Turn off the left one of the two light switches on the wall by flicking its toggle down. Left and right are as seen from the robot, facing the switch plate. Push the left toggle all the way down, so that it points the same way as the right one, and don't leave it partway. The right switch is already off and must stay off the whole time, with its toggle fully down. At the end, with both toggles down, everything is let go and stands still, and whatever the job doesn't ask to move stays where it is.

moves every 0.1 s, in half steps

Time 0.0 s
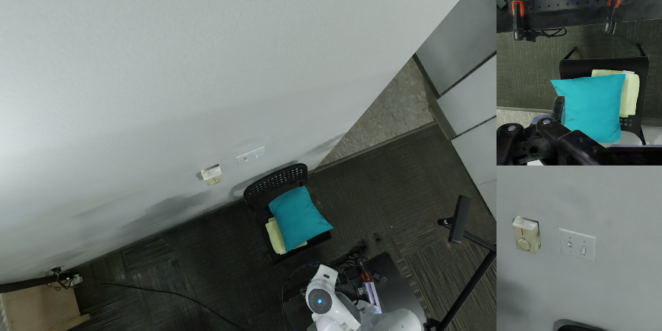C576 R575848215520598502409520464088e649765134

R484490524510498504460
R470480549518498510460
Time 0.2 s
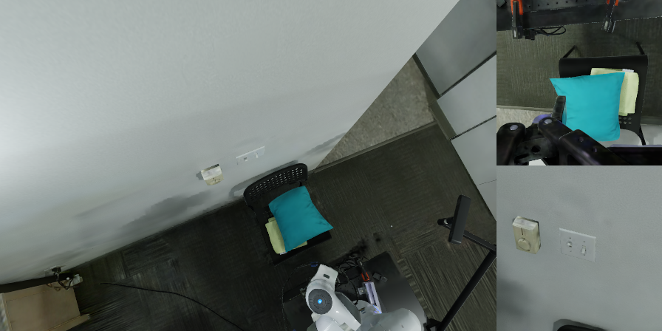C576 R574848216519598503408519464078e649765134

R457472570527496513460
R453466583530496513460
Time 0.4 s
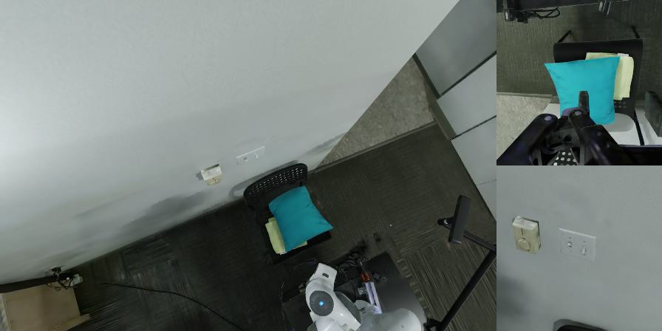C576 R570846221514599510408517464048e649765134

R453462589532498513460
R451460590532498513460
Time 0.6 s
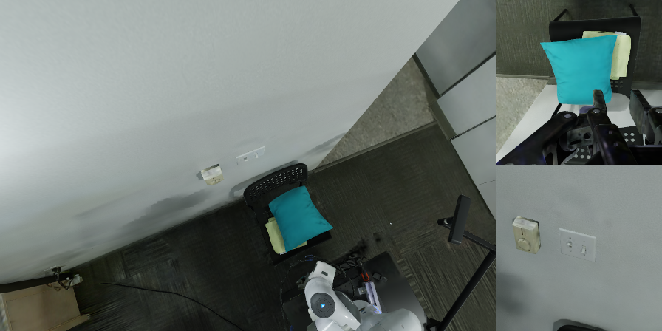C576 R567844227509598518408515464020e648765134

R467470566524500507472
R467470566523500506488
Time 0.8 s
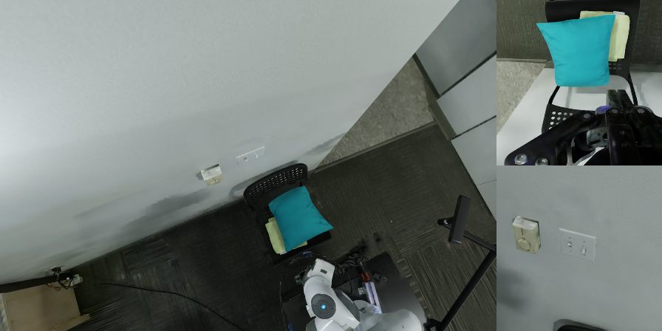C576 R564842232506597523408514464002e646764134

R463468573527500507500
R454462585531500512500
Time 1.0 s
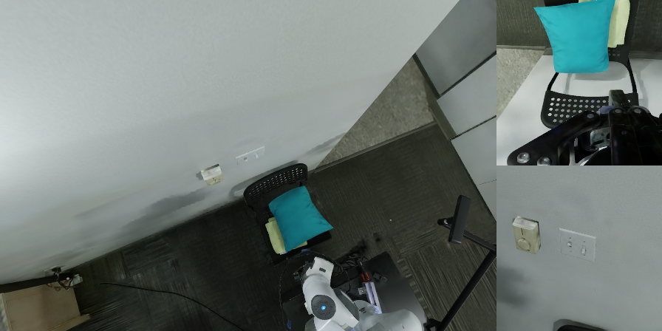C576 R561840237503595530408514464000e645764134

R450462589532500513500
R450462589532502513500
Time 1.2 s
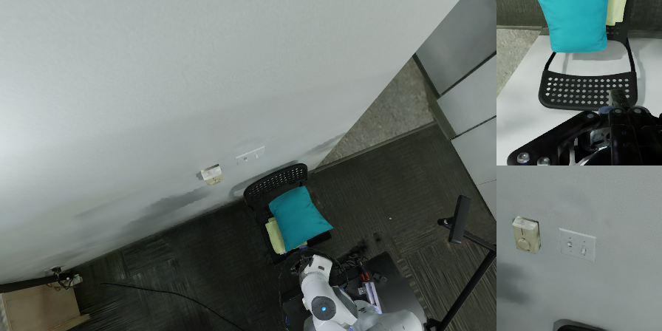C576 R557837243498593537407512464000e643763135

R450460589531502512500
R466470565523502509500
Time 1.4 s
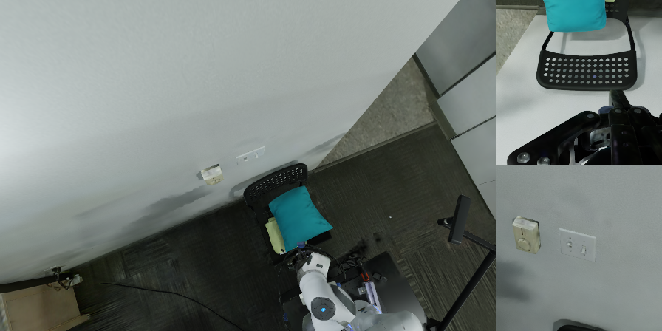C576 R553835249495590544407512465000e641762135

R464470566523502509500
R458466572527500510500
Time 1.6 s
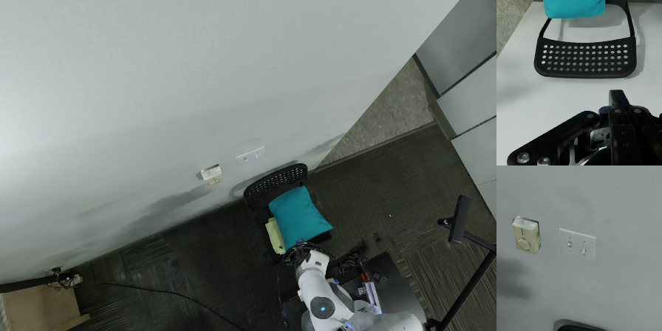C576 R551834253492587548407511465000e639762136

R451462582530500513500
R448462587531500514500
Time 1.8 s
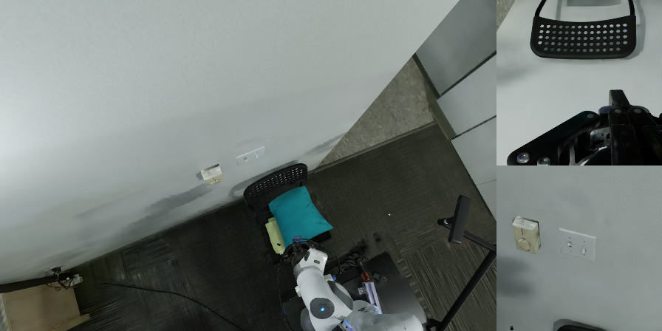C576 R547831258488583555407510465000e636761138

R447462589531500514500
R446462590531500514500
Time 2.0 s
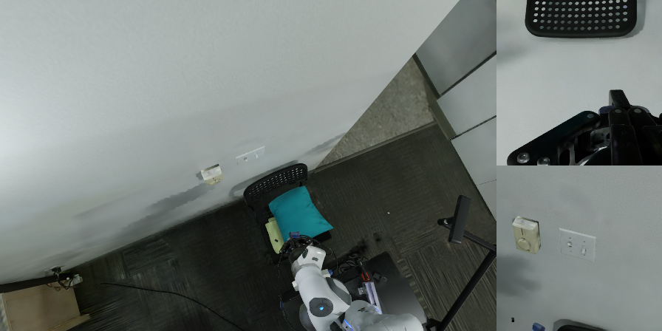C576 R544829264484578561407509465000e633760139

R460472565521502510500
R460470565521502510500
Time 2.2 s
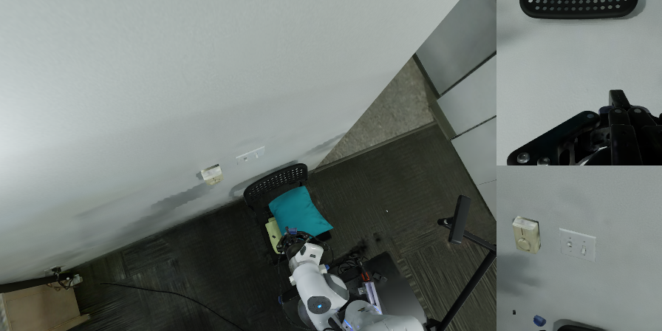C576 R541827269482574565407509465000e629759141

R456464569524500513500
R450458580530500516500
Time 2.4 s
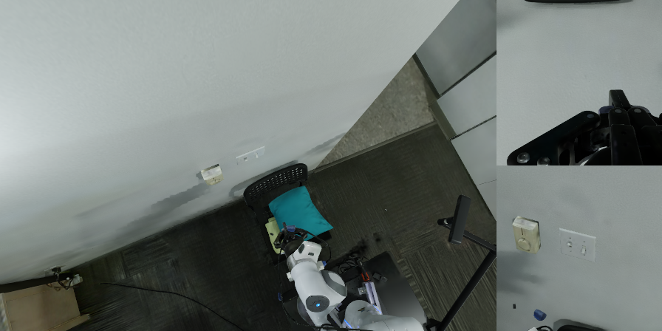C576 R537825274479569570407508465000e625759143

R447460586530498516500
R446462590530498516500
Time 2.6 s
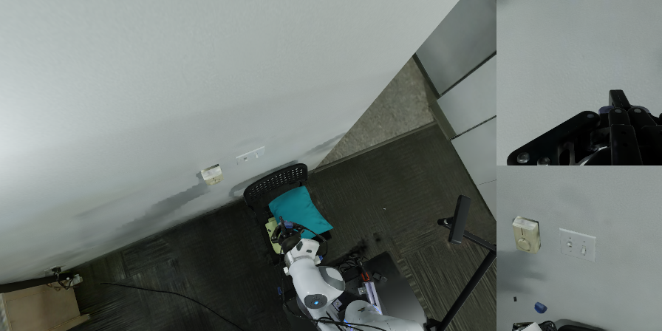C576 R534822280476562575407507465000e619759145

R444460591530498516500
R458470566521500513500
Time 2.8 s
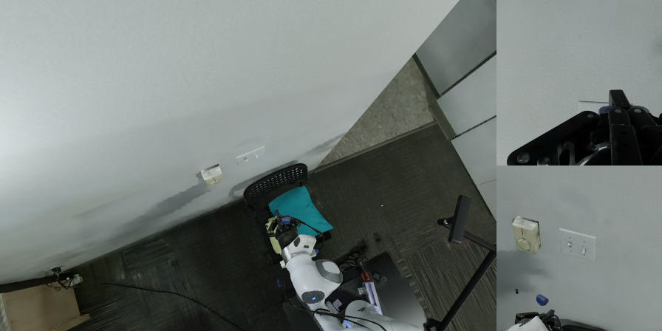C576 R530820286473556579407506464000e613759148

R460468565521500513500
R456462566524498513500
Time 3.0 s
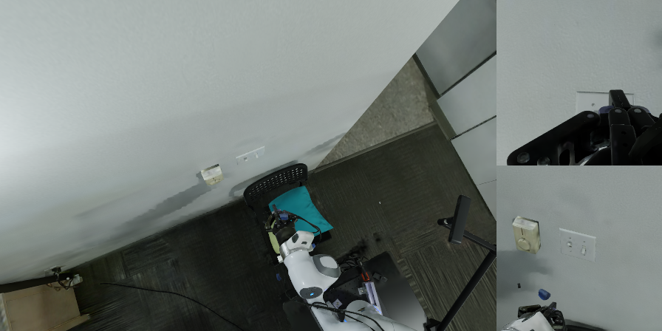C576 R527819290471551581407504464000e607760150

R450456575530498516500
R453454583534500514500
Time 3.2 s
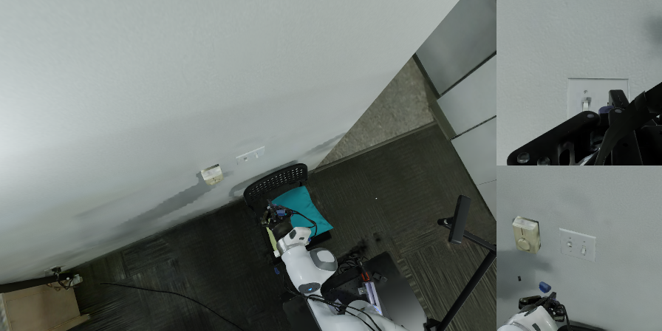C576 R522816296466545583408501462000e600762154

R457454585535502513500
R460458579535504510500
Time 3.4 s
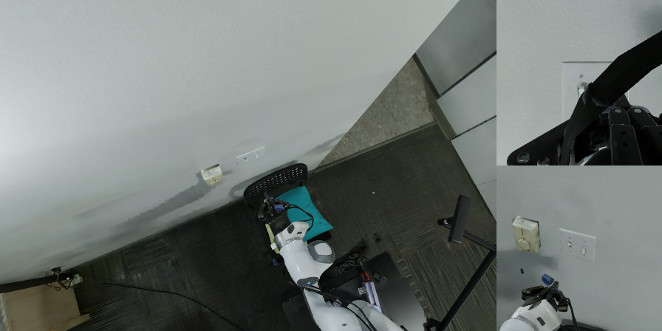C576 R519813302463538585408500460000e592765157

R471466559530506507500
R473470552527506507500
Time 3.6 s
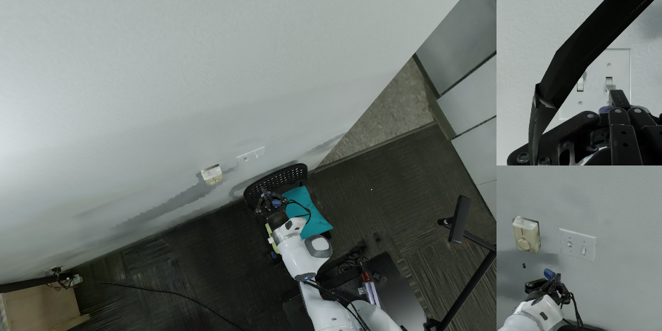C576 R516812306462532587408500460000e585769159

R474470545524506507500
R476470541523506509500
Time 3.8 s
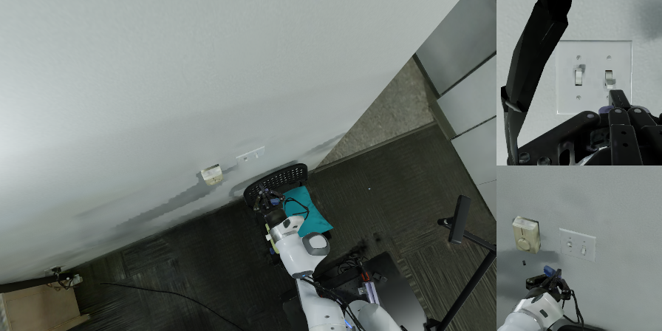C576 R515811309462528588408501460000e580773160

R480472539521504507500
R481476535518504507500
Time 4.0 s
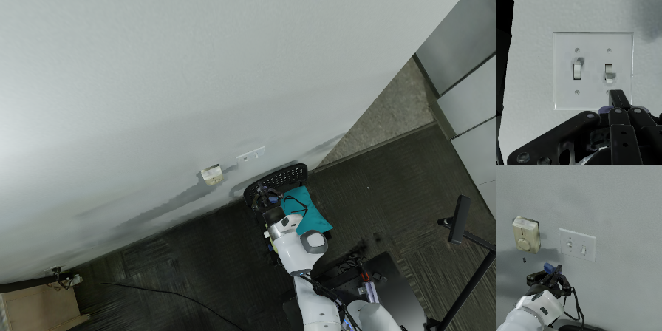C576 R513809311461525589408501460000e577776161

R484478532517504506500
R486480528516504507500
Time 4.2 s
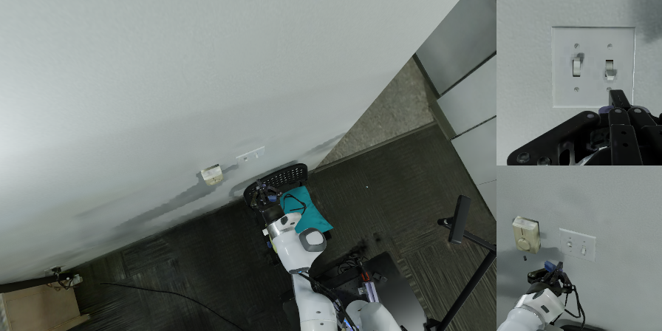C576 R512809313461522589408501460000e575778162

R487480527516504507500
R486480525514504506500
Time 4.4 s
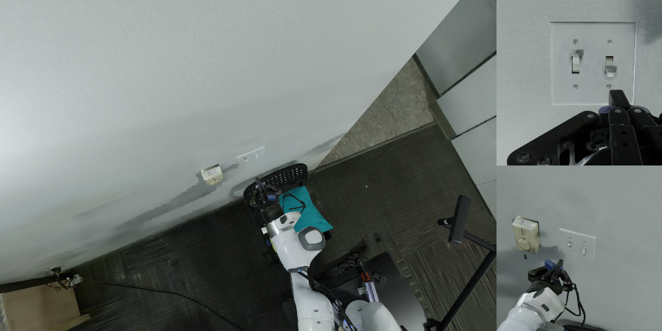C576 R511808314461520590408501460000e573779163

R487482524514504506500
R490484521511502506500
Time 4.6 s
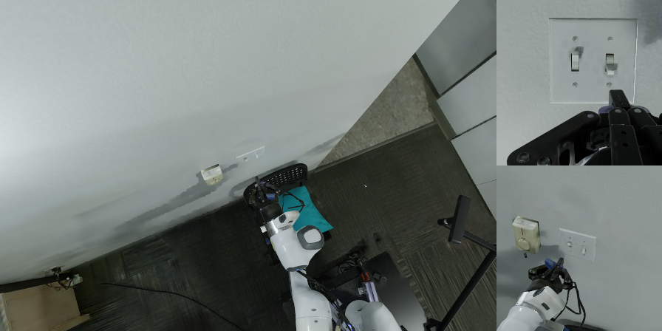C576 R511808315461519590408501460000e571781163

R493486516510502504500
R496488513510502504500
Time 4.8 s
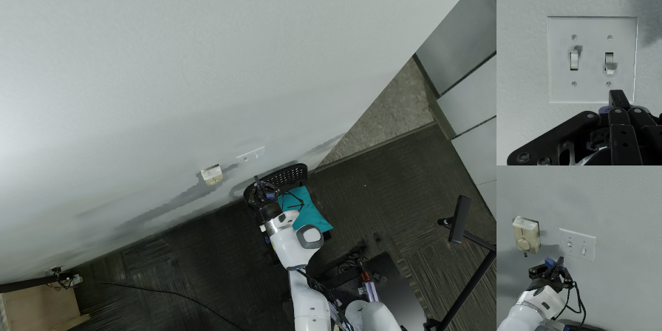C576 R510807316461518590408501460000e571782164

R497488511507504504500
R497488508507504504500
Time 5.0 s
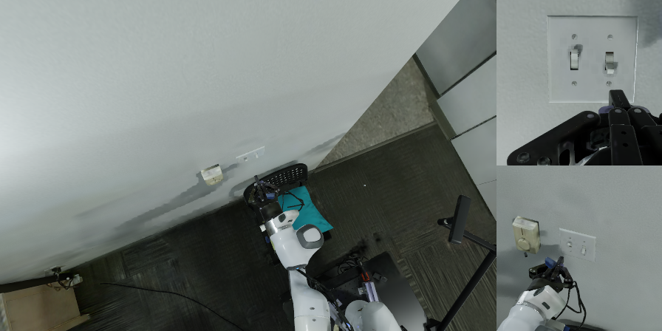C576 R510807316461518590408501460000e570782164

R497488508507504504500
R497492508508502503500
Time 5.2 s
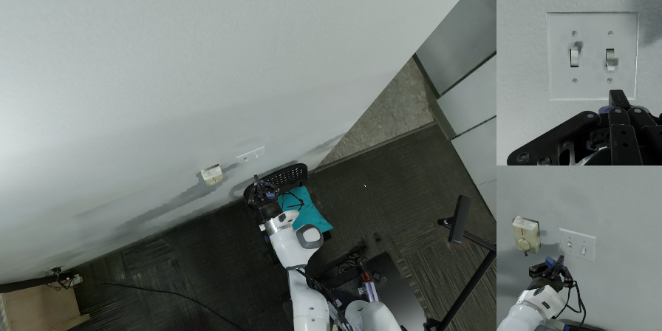C576 R510806316461517591408500461000e570783164

R499496507507502501500
R500498506
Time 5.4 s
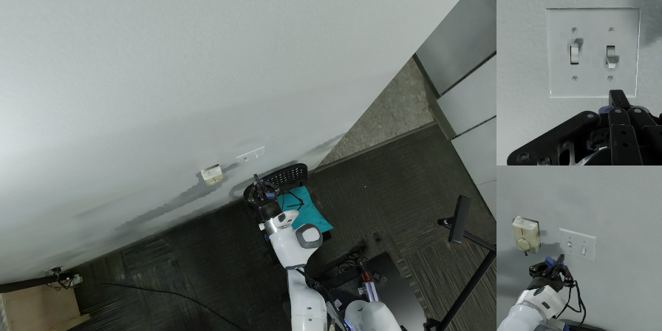C576 R510806317462515591408500461000e568785164

R501500501
hold
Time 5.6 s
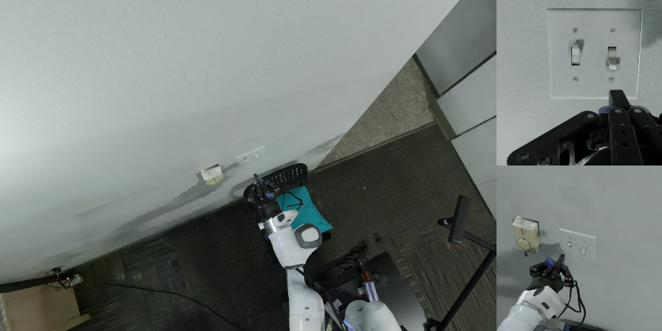C576 R510807317462514592408501462000e567787164

R500496497
R503494497
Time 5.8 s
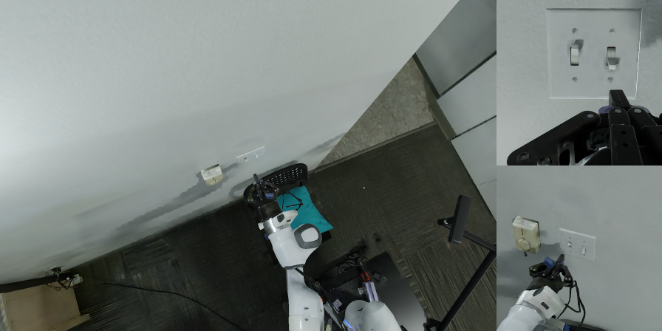C576 R509807317462514592408501462000e566787164

R503494497
R504496499
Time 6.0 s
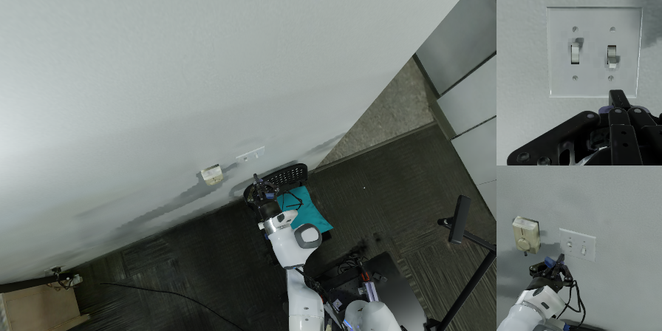C576 R510806317462513592408501462000e566787164

R503498497
hold
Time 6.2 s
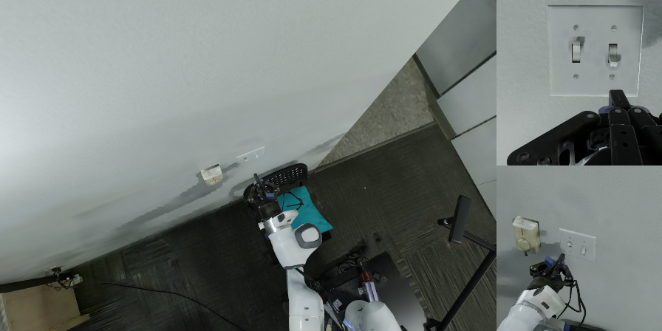C576 R510806318462513592408501462000e566787164

hold
R500502497
R500502497
R500502497
R500502497
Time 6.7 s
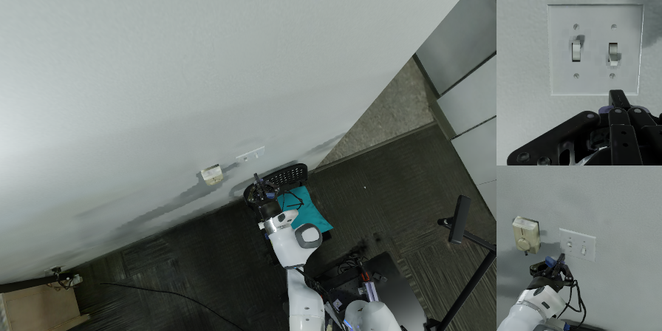C576 R510805318462513592408500462000e567787164

R500504497
R500506497
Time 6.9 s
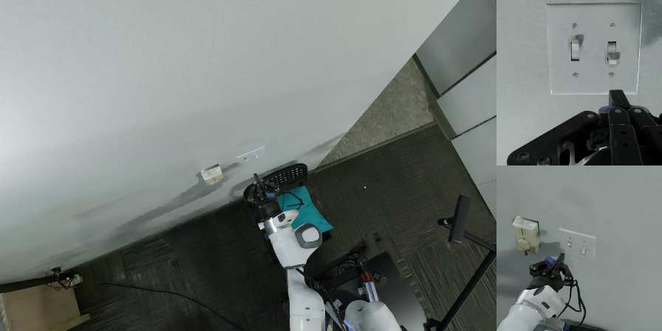C576 R510805317462513591408500462000e567786164

R501506499
R501508499
R503508500
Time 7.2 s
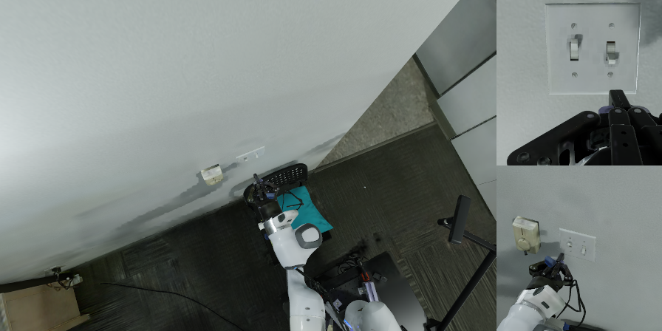C576 R509805317462513591408500461000e567786164

R503506500
R503506500
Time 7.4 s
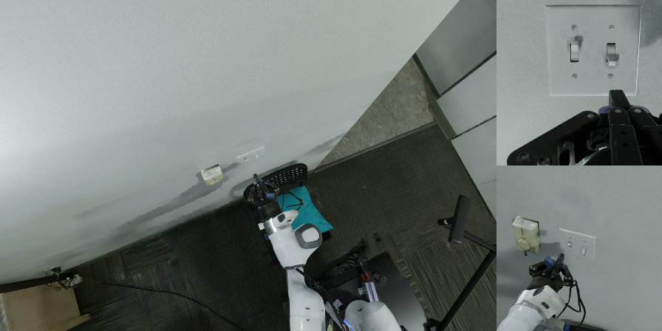C576 R510806317462514591408500461000e567786164

hold
hold
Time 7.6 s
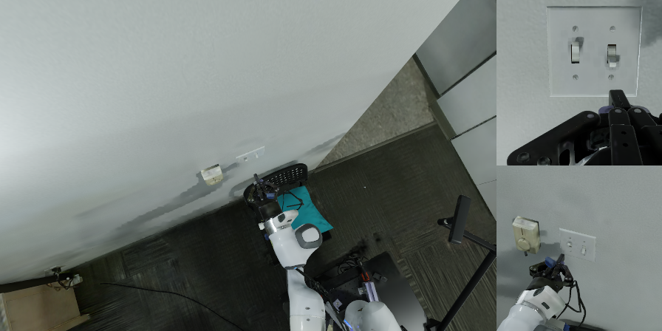C576 R510806317462514591408500461000e567786164

R489498520503500500500
R477494539507500501500
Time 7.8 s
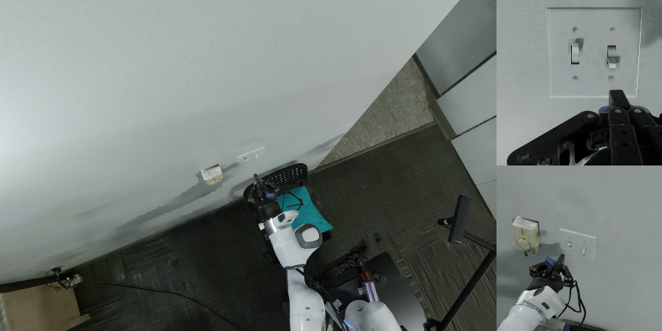C576 R510806317462514591408500461000e567786164

R466490559510500504500
R457482573514500506500
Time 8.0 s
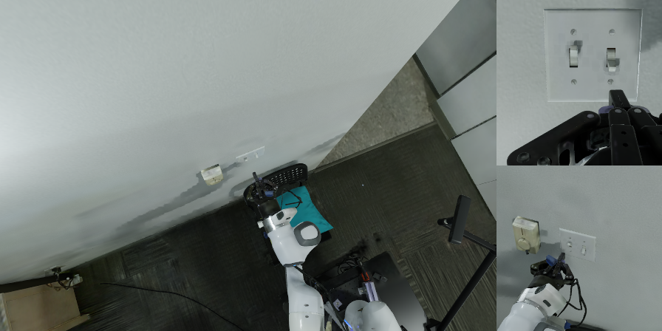C576 R508807320461514591408500461000e566787167

R457480576518500507500
R458484572521502504500
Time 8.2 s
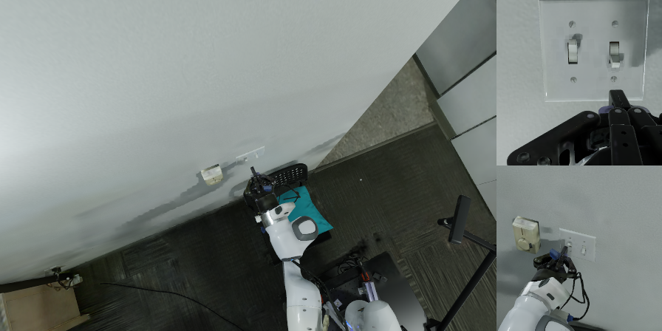C576 R506805325461511592408499461000e565789171

R460492559523500506500
R463498548524500504500
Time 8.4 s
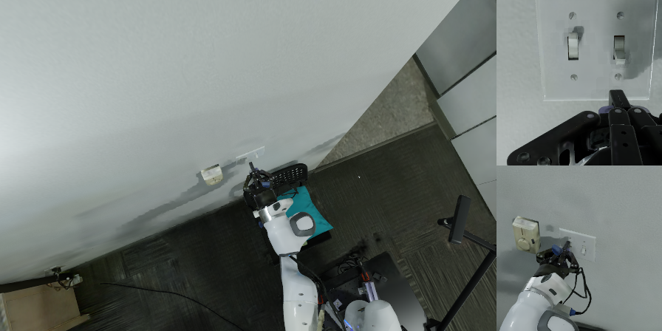C576 R505804328462507592408499462000e562792174

R467502538518500504500
R471504531514500503500
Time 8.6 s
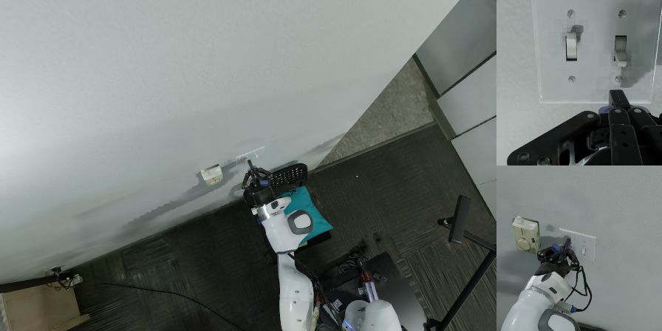C576 R503804330462505592407501462000e560796176

R477502522510498504500
R481498518507498504500
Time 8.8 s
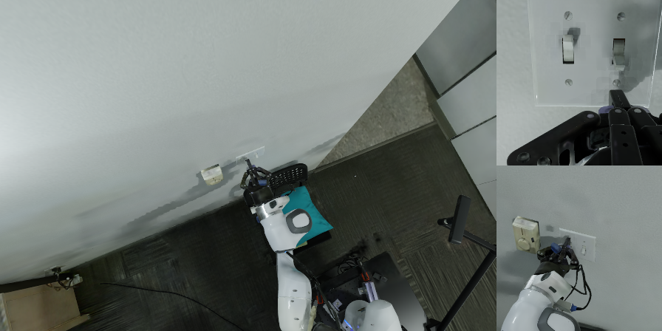C576 R503804331462504593407502462000e559798176

R487498515507498504500
R489498514507498504500
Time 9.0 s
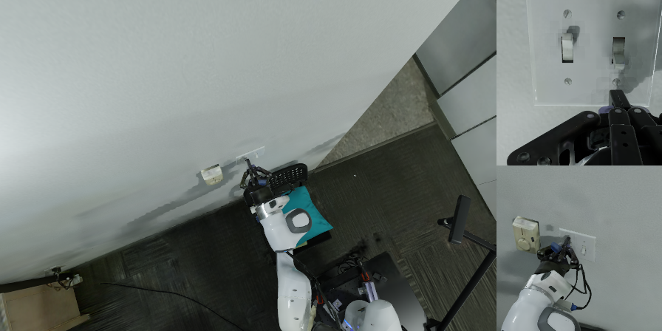C576 R502804331462504592407502462000e559798177

R489500514506498506500
R489500514506498506500
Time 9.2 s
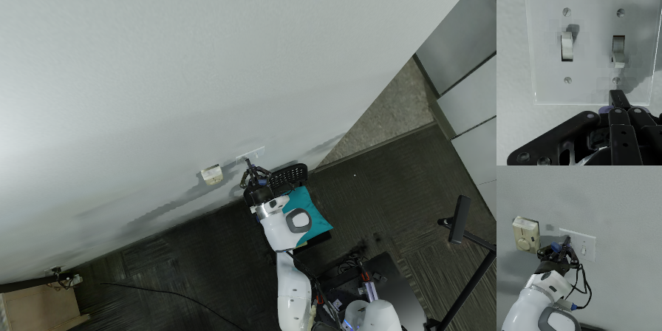C576 R502804332462503592408501462000e559798177

R490502513506500503500
R490506510
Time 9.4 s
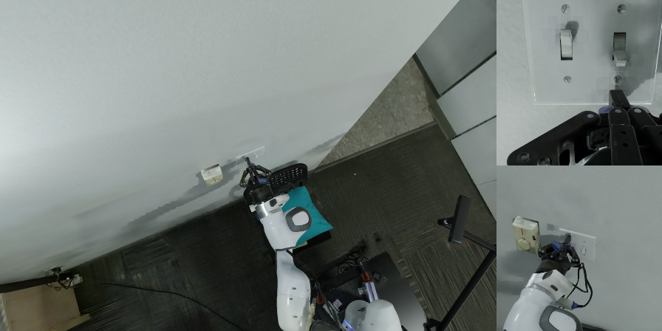C576 R502803333462502592408500462000e558800178

R493518504
R494526500
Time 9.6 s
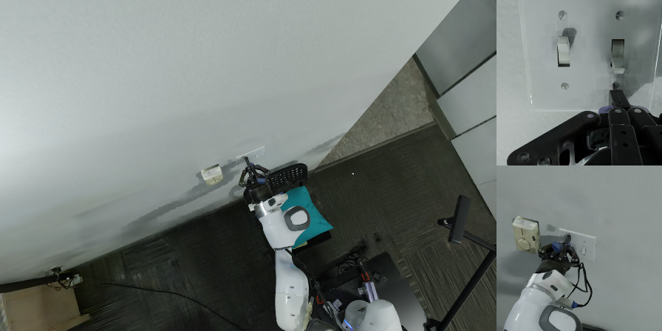C576 R501805333462501592408500462000e557802179

R500530497
R503530497
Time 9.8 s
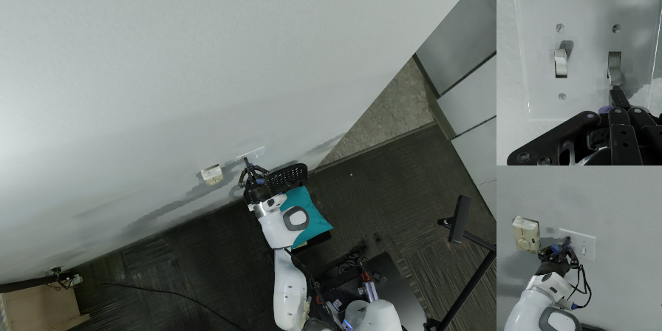C576 R500807333461500592408501461000e556805179

R506528497
R509526497
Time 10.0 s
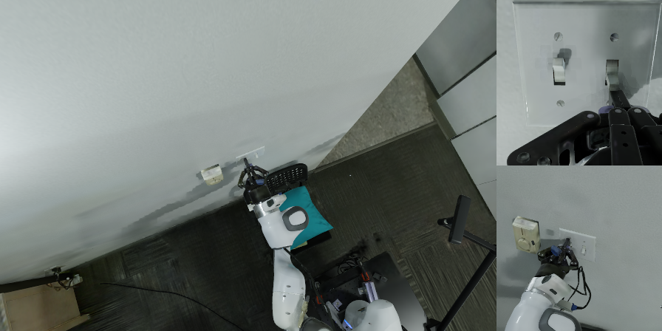C576 R500809333461499592408501461000e555807179

R510528499
R510526499
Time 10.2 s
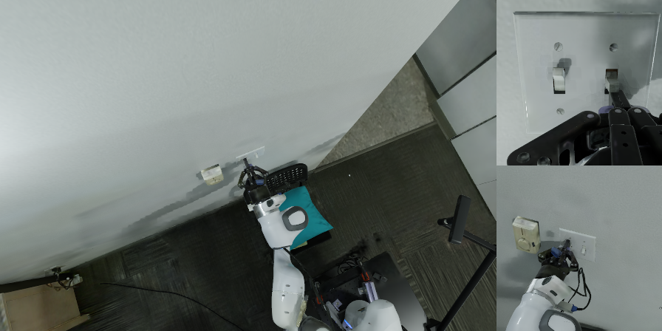C576 R500811334461500592408501461000e555809179

R510524496
R511520494
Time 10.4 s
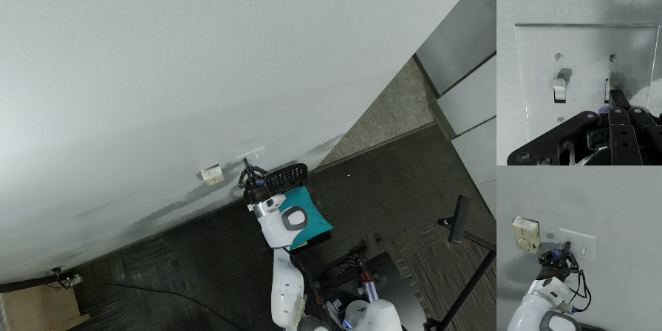C576 R500813334461500592408501461000e555810180

R511516494
R511516494
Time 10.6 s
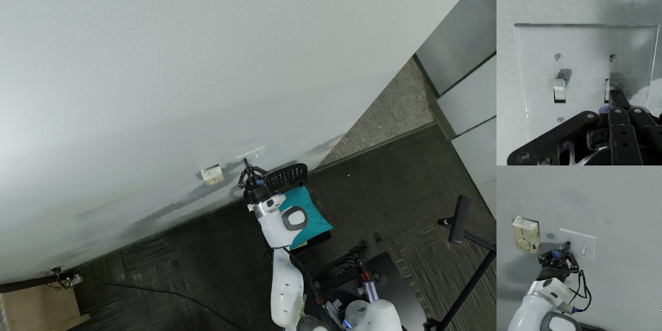C576 R500813334461499592408501461000e554810180

R511516494
R511516494
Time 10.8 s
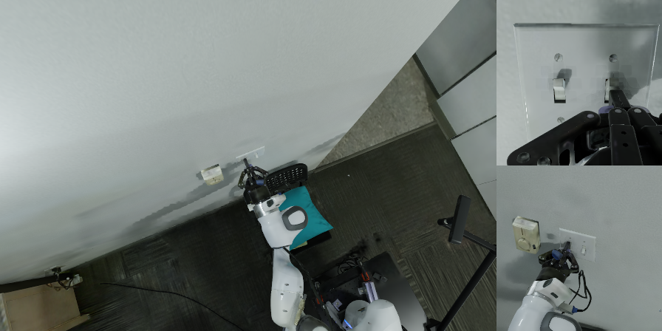C576 R500813334461499592408501461000e554811180

R511516494
R511516494
R511516494
R511516494
R510514496
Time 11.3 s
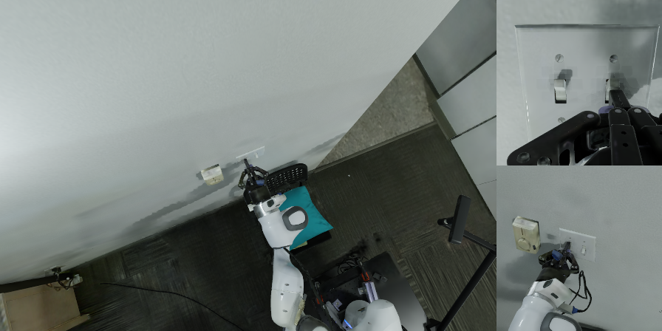C576 R500813334461499592408501461000e554811180

R510514496
R509514497
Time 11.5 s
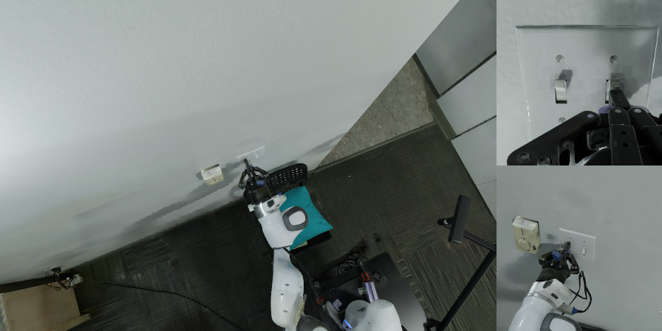C576 R500813333461499592408501461000e554811179

R509512497
R517506472492502497500
R529500446486502494500
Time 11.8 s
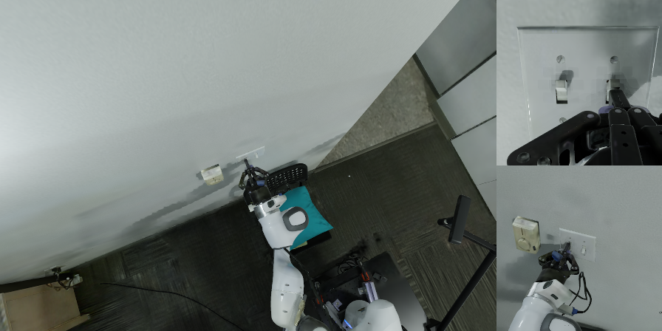C576 R501814333461499592408501461000e554810178

R536494425483502491500
R539482417482500493500
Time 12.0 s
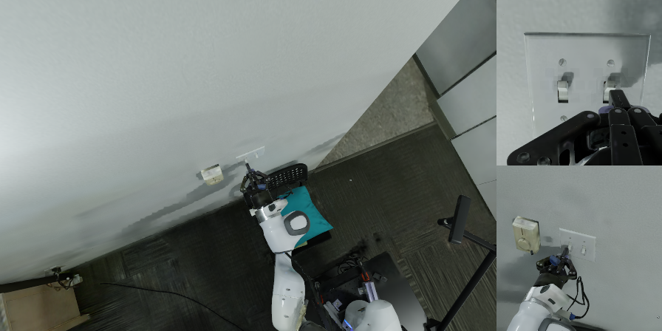C576 R502815328461502592408501461000e555808174

R540472421483500494500
R533476445484500496500
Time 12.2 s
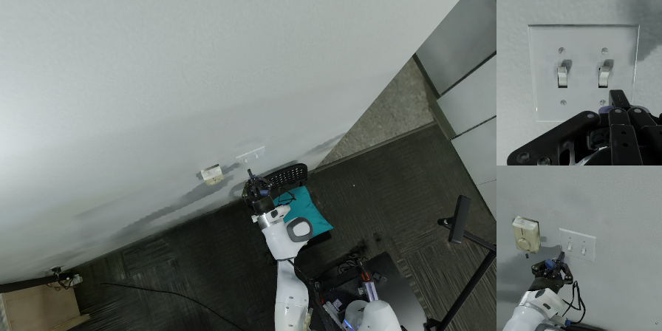C576 R504813322461504592408500461000e557803168

R530484456486500494540
R524488465487500493540
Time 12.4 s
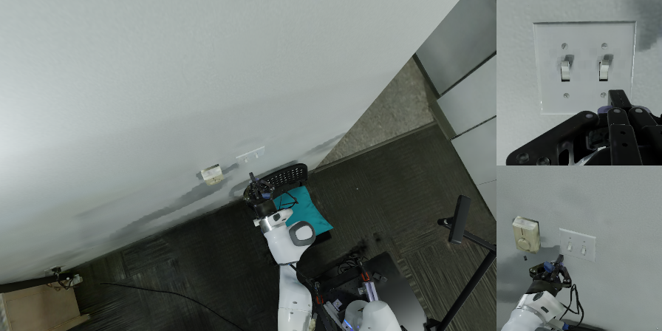C576 R506812319462507592408499461009e559799165

R521488468489500491540
R517488469489500491540
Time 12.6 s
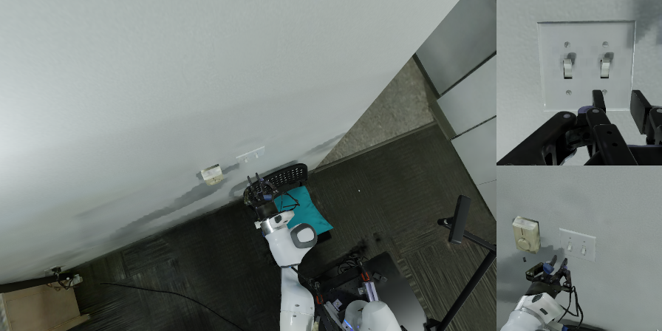C576 R507811318462508592408499462036e560797163

R514488472490500493540
R513490473490498493540
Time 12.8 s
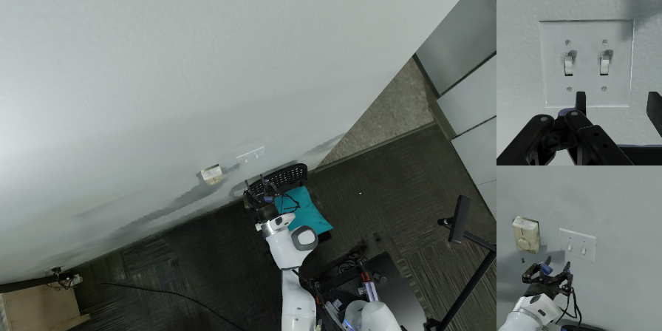C576 R508811316462509592407499462063e562795161

R513492476492498491532
R514492477492498491518
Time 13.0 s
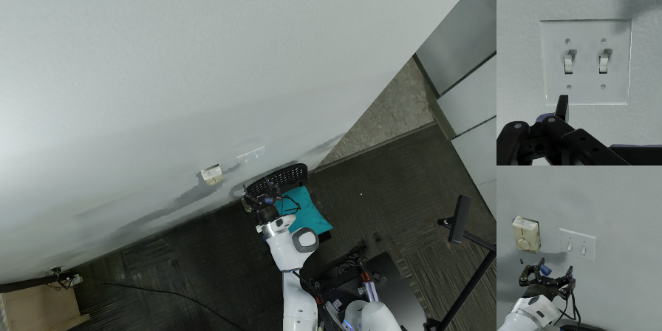C576 R508810314462510592407499462086e563794160

R511492480492498491505
R509494486493498493500
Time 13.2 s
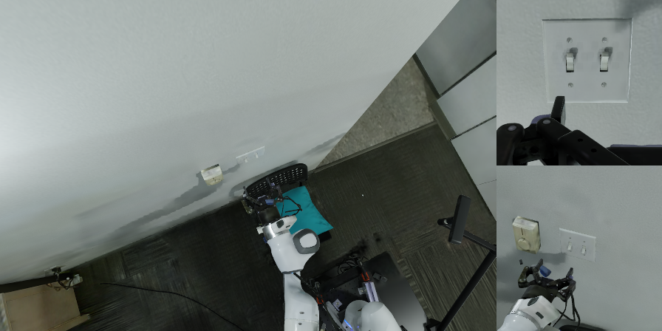C576 R509810313463511592407499463088e563793159

R506496489493498493500
R504498493493498493500
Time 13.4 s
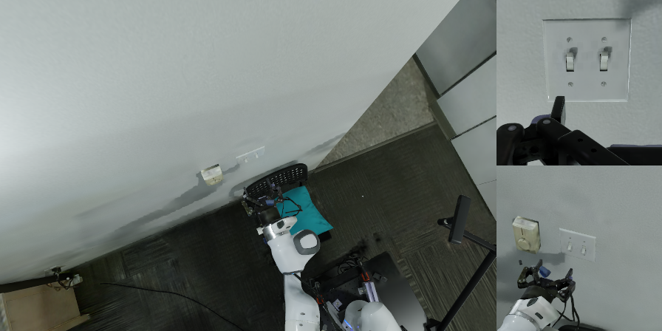C576 R509810313463511592407499463088e564792158

R504498496494498494500
R504496496494496494500
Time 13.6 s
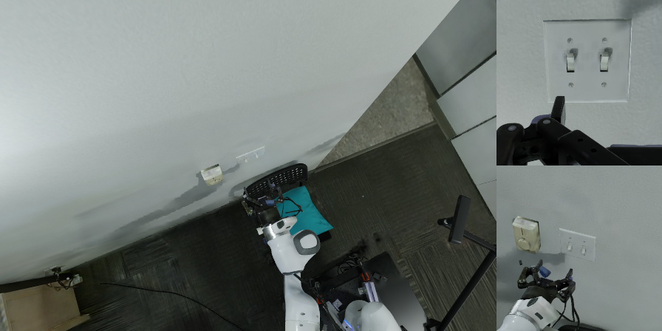C576 R509810313463511592407499463088e564792158

R503496494494496494500e527458504
R501494496494498494500
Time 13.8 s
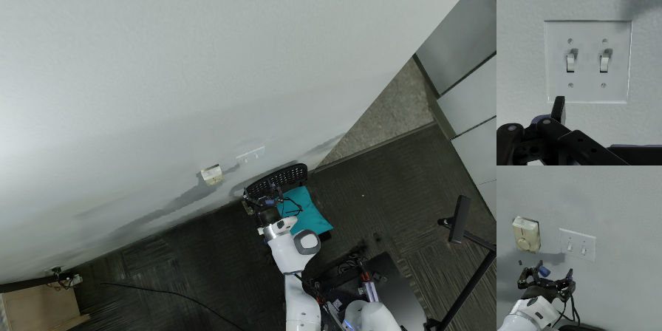C576 R510810313463512592407501462088e565790159

R501494496
R500496497
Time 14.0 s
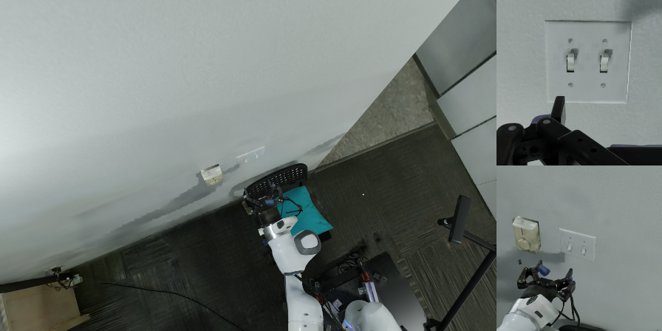C576 R510810312462514592408502462088e567788159

hold
hold
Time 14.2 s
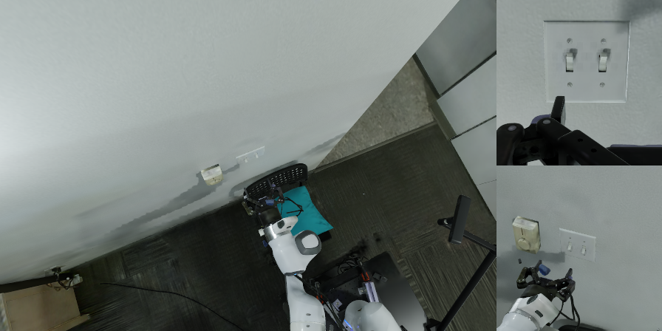C576 R510809312462515591408501461088e568786159

hold
hold
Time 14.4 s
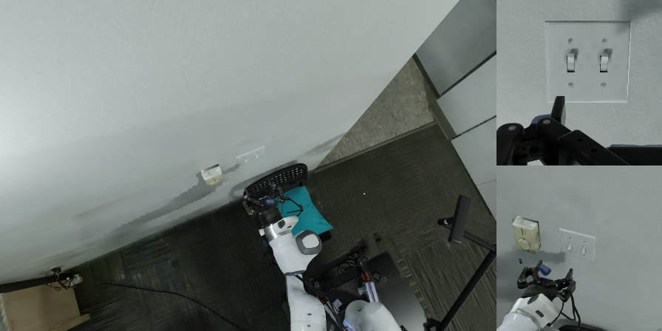C576 R510809312462515591408501461088e568786159

hold
hold
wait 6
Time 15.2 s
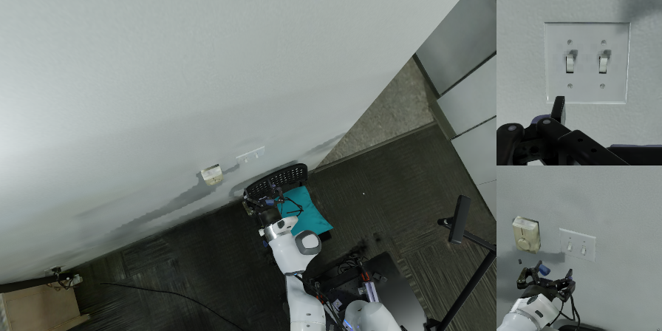C576 R510810312462515591408501461088e568786159

hold
R500496503
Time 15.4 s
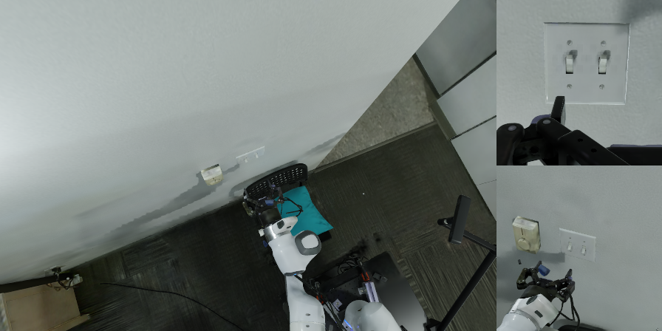C576 R510810312462515591408502461088e568786159

R501496504
R501496504
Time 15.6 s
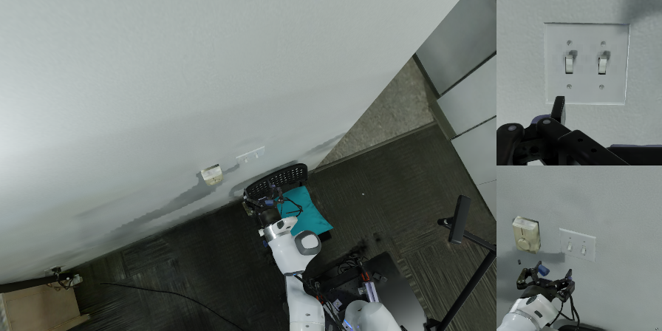C576 R510810312462515591408502461088e568787159

R501494504
R500494503
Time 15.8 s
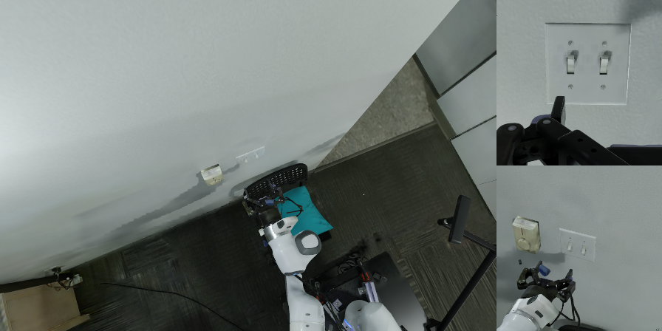C576 R510810312462515591408502462088e568787159

R499494501
R499494501
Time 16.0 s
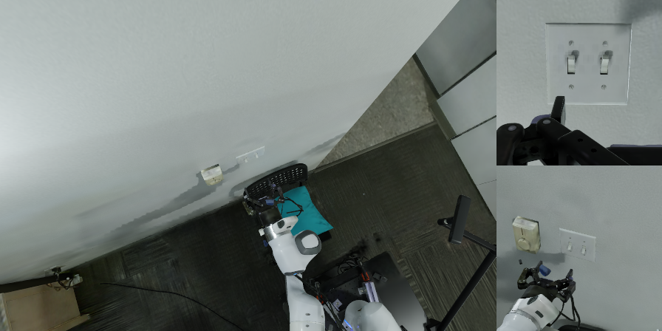C576 R510810312462515591408501462088e568787159

R497496500
R499496501
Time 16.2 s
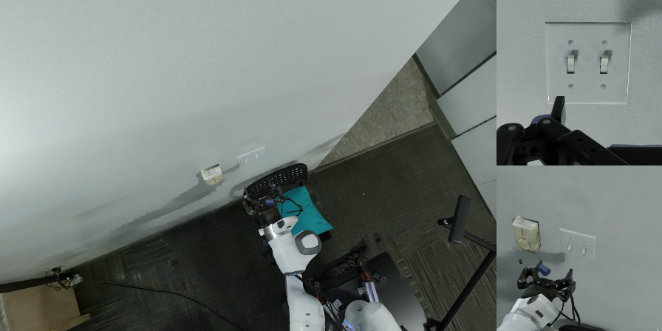C576 R510810312462515591408501462088e568787159

hold
hold
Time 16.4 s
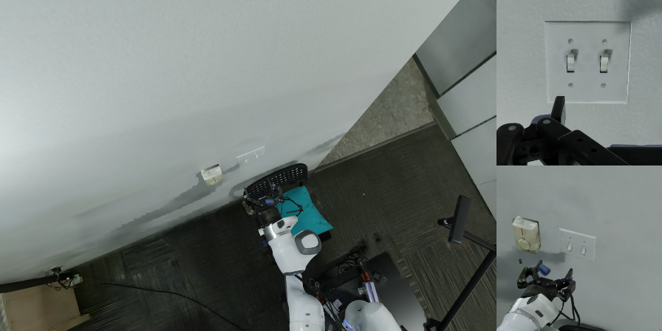C576 R510809312462515591408501462088e567787159

hold
hold
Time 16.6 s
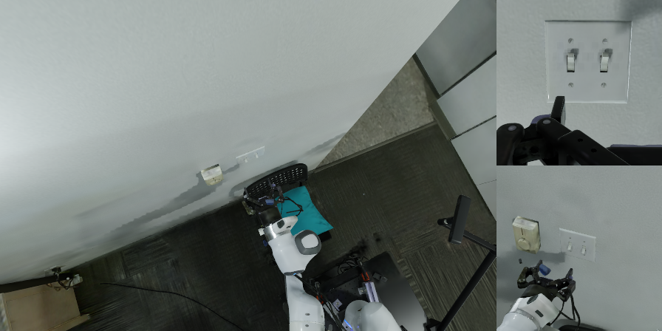C576 R510809312462515592408501462088e567787159

hold
hold
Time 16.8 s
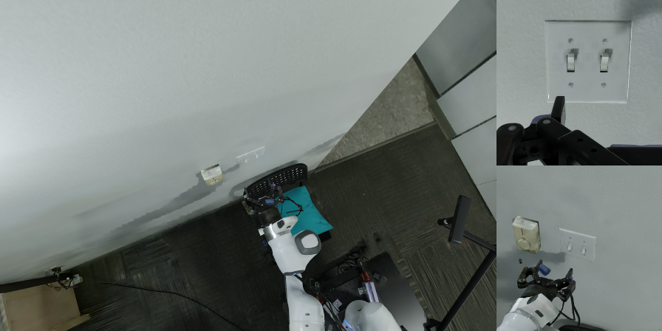C576 R510809312463515592408501462088e567787159

hold
hold
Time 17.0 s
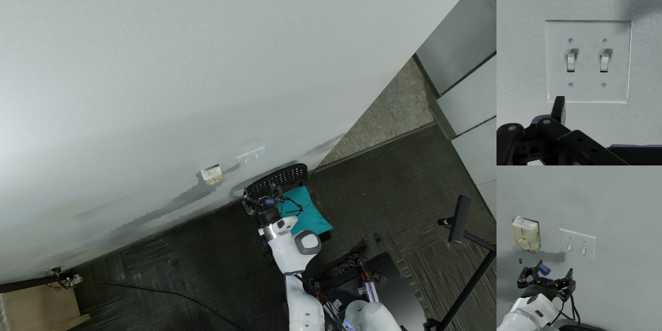C576 R510809312463515592408501462088e567787159

done
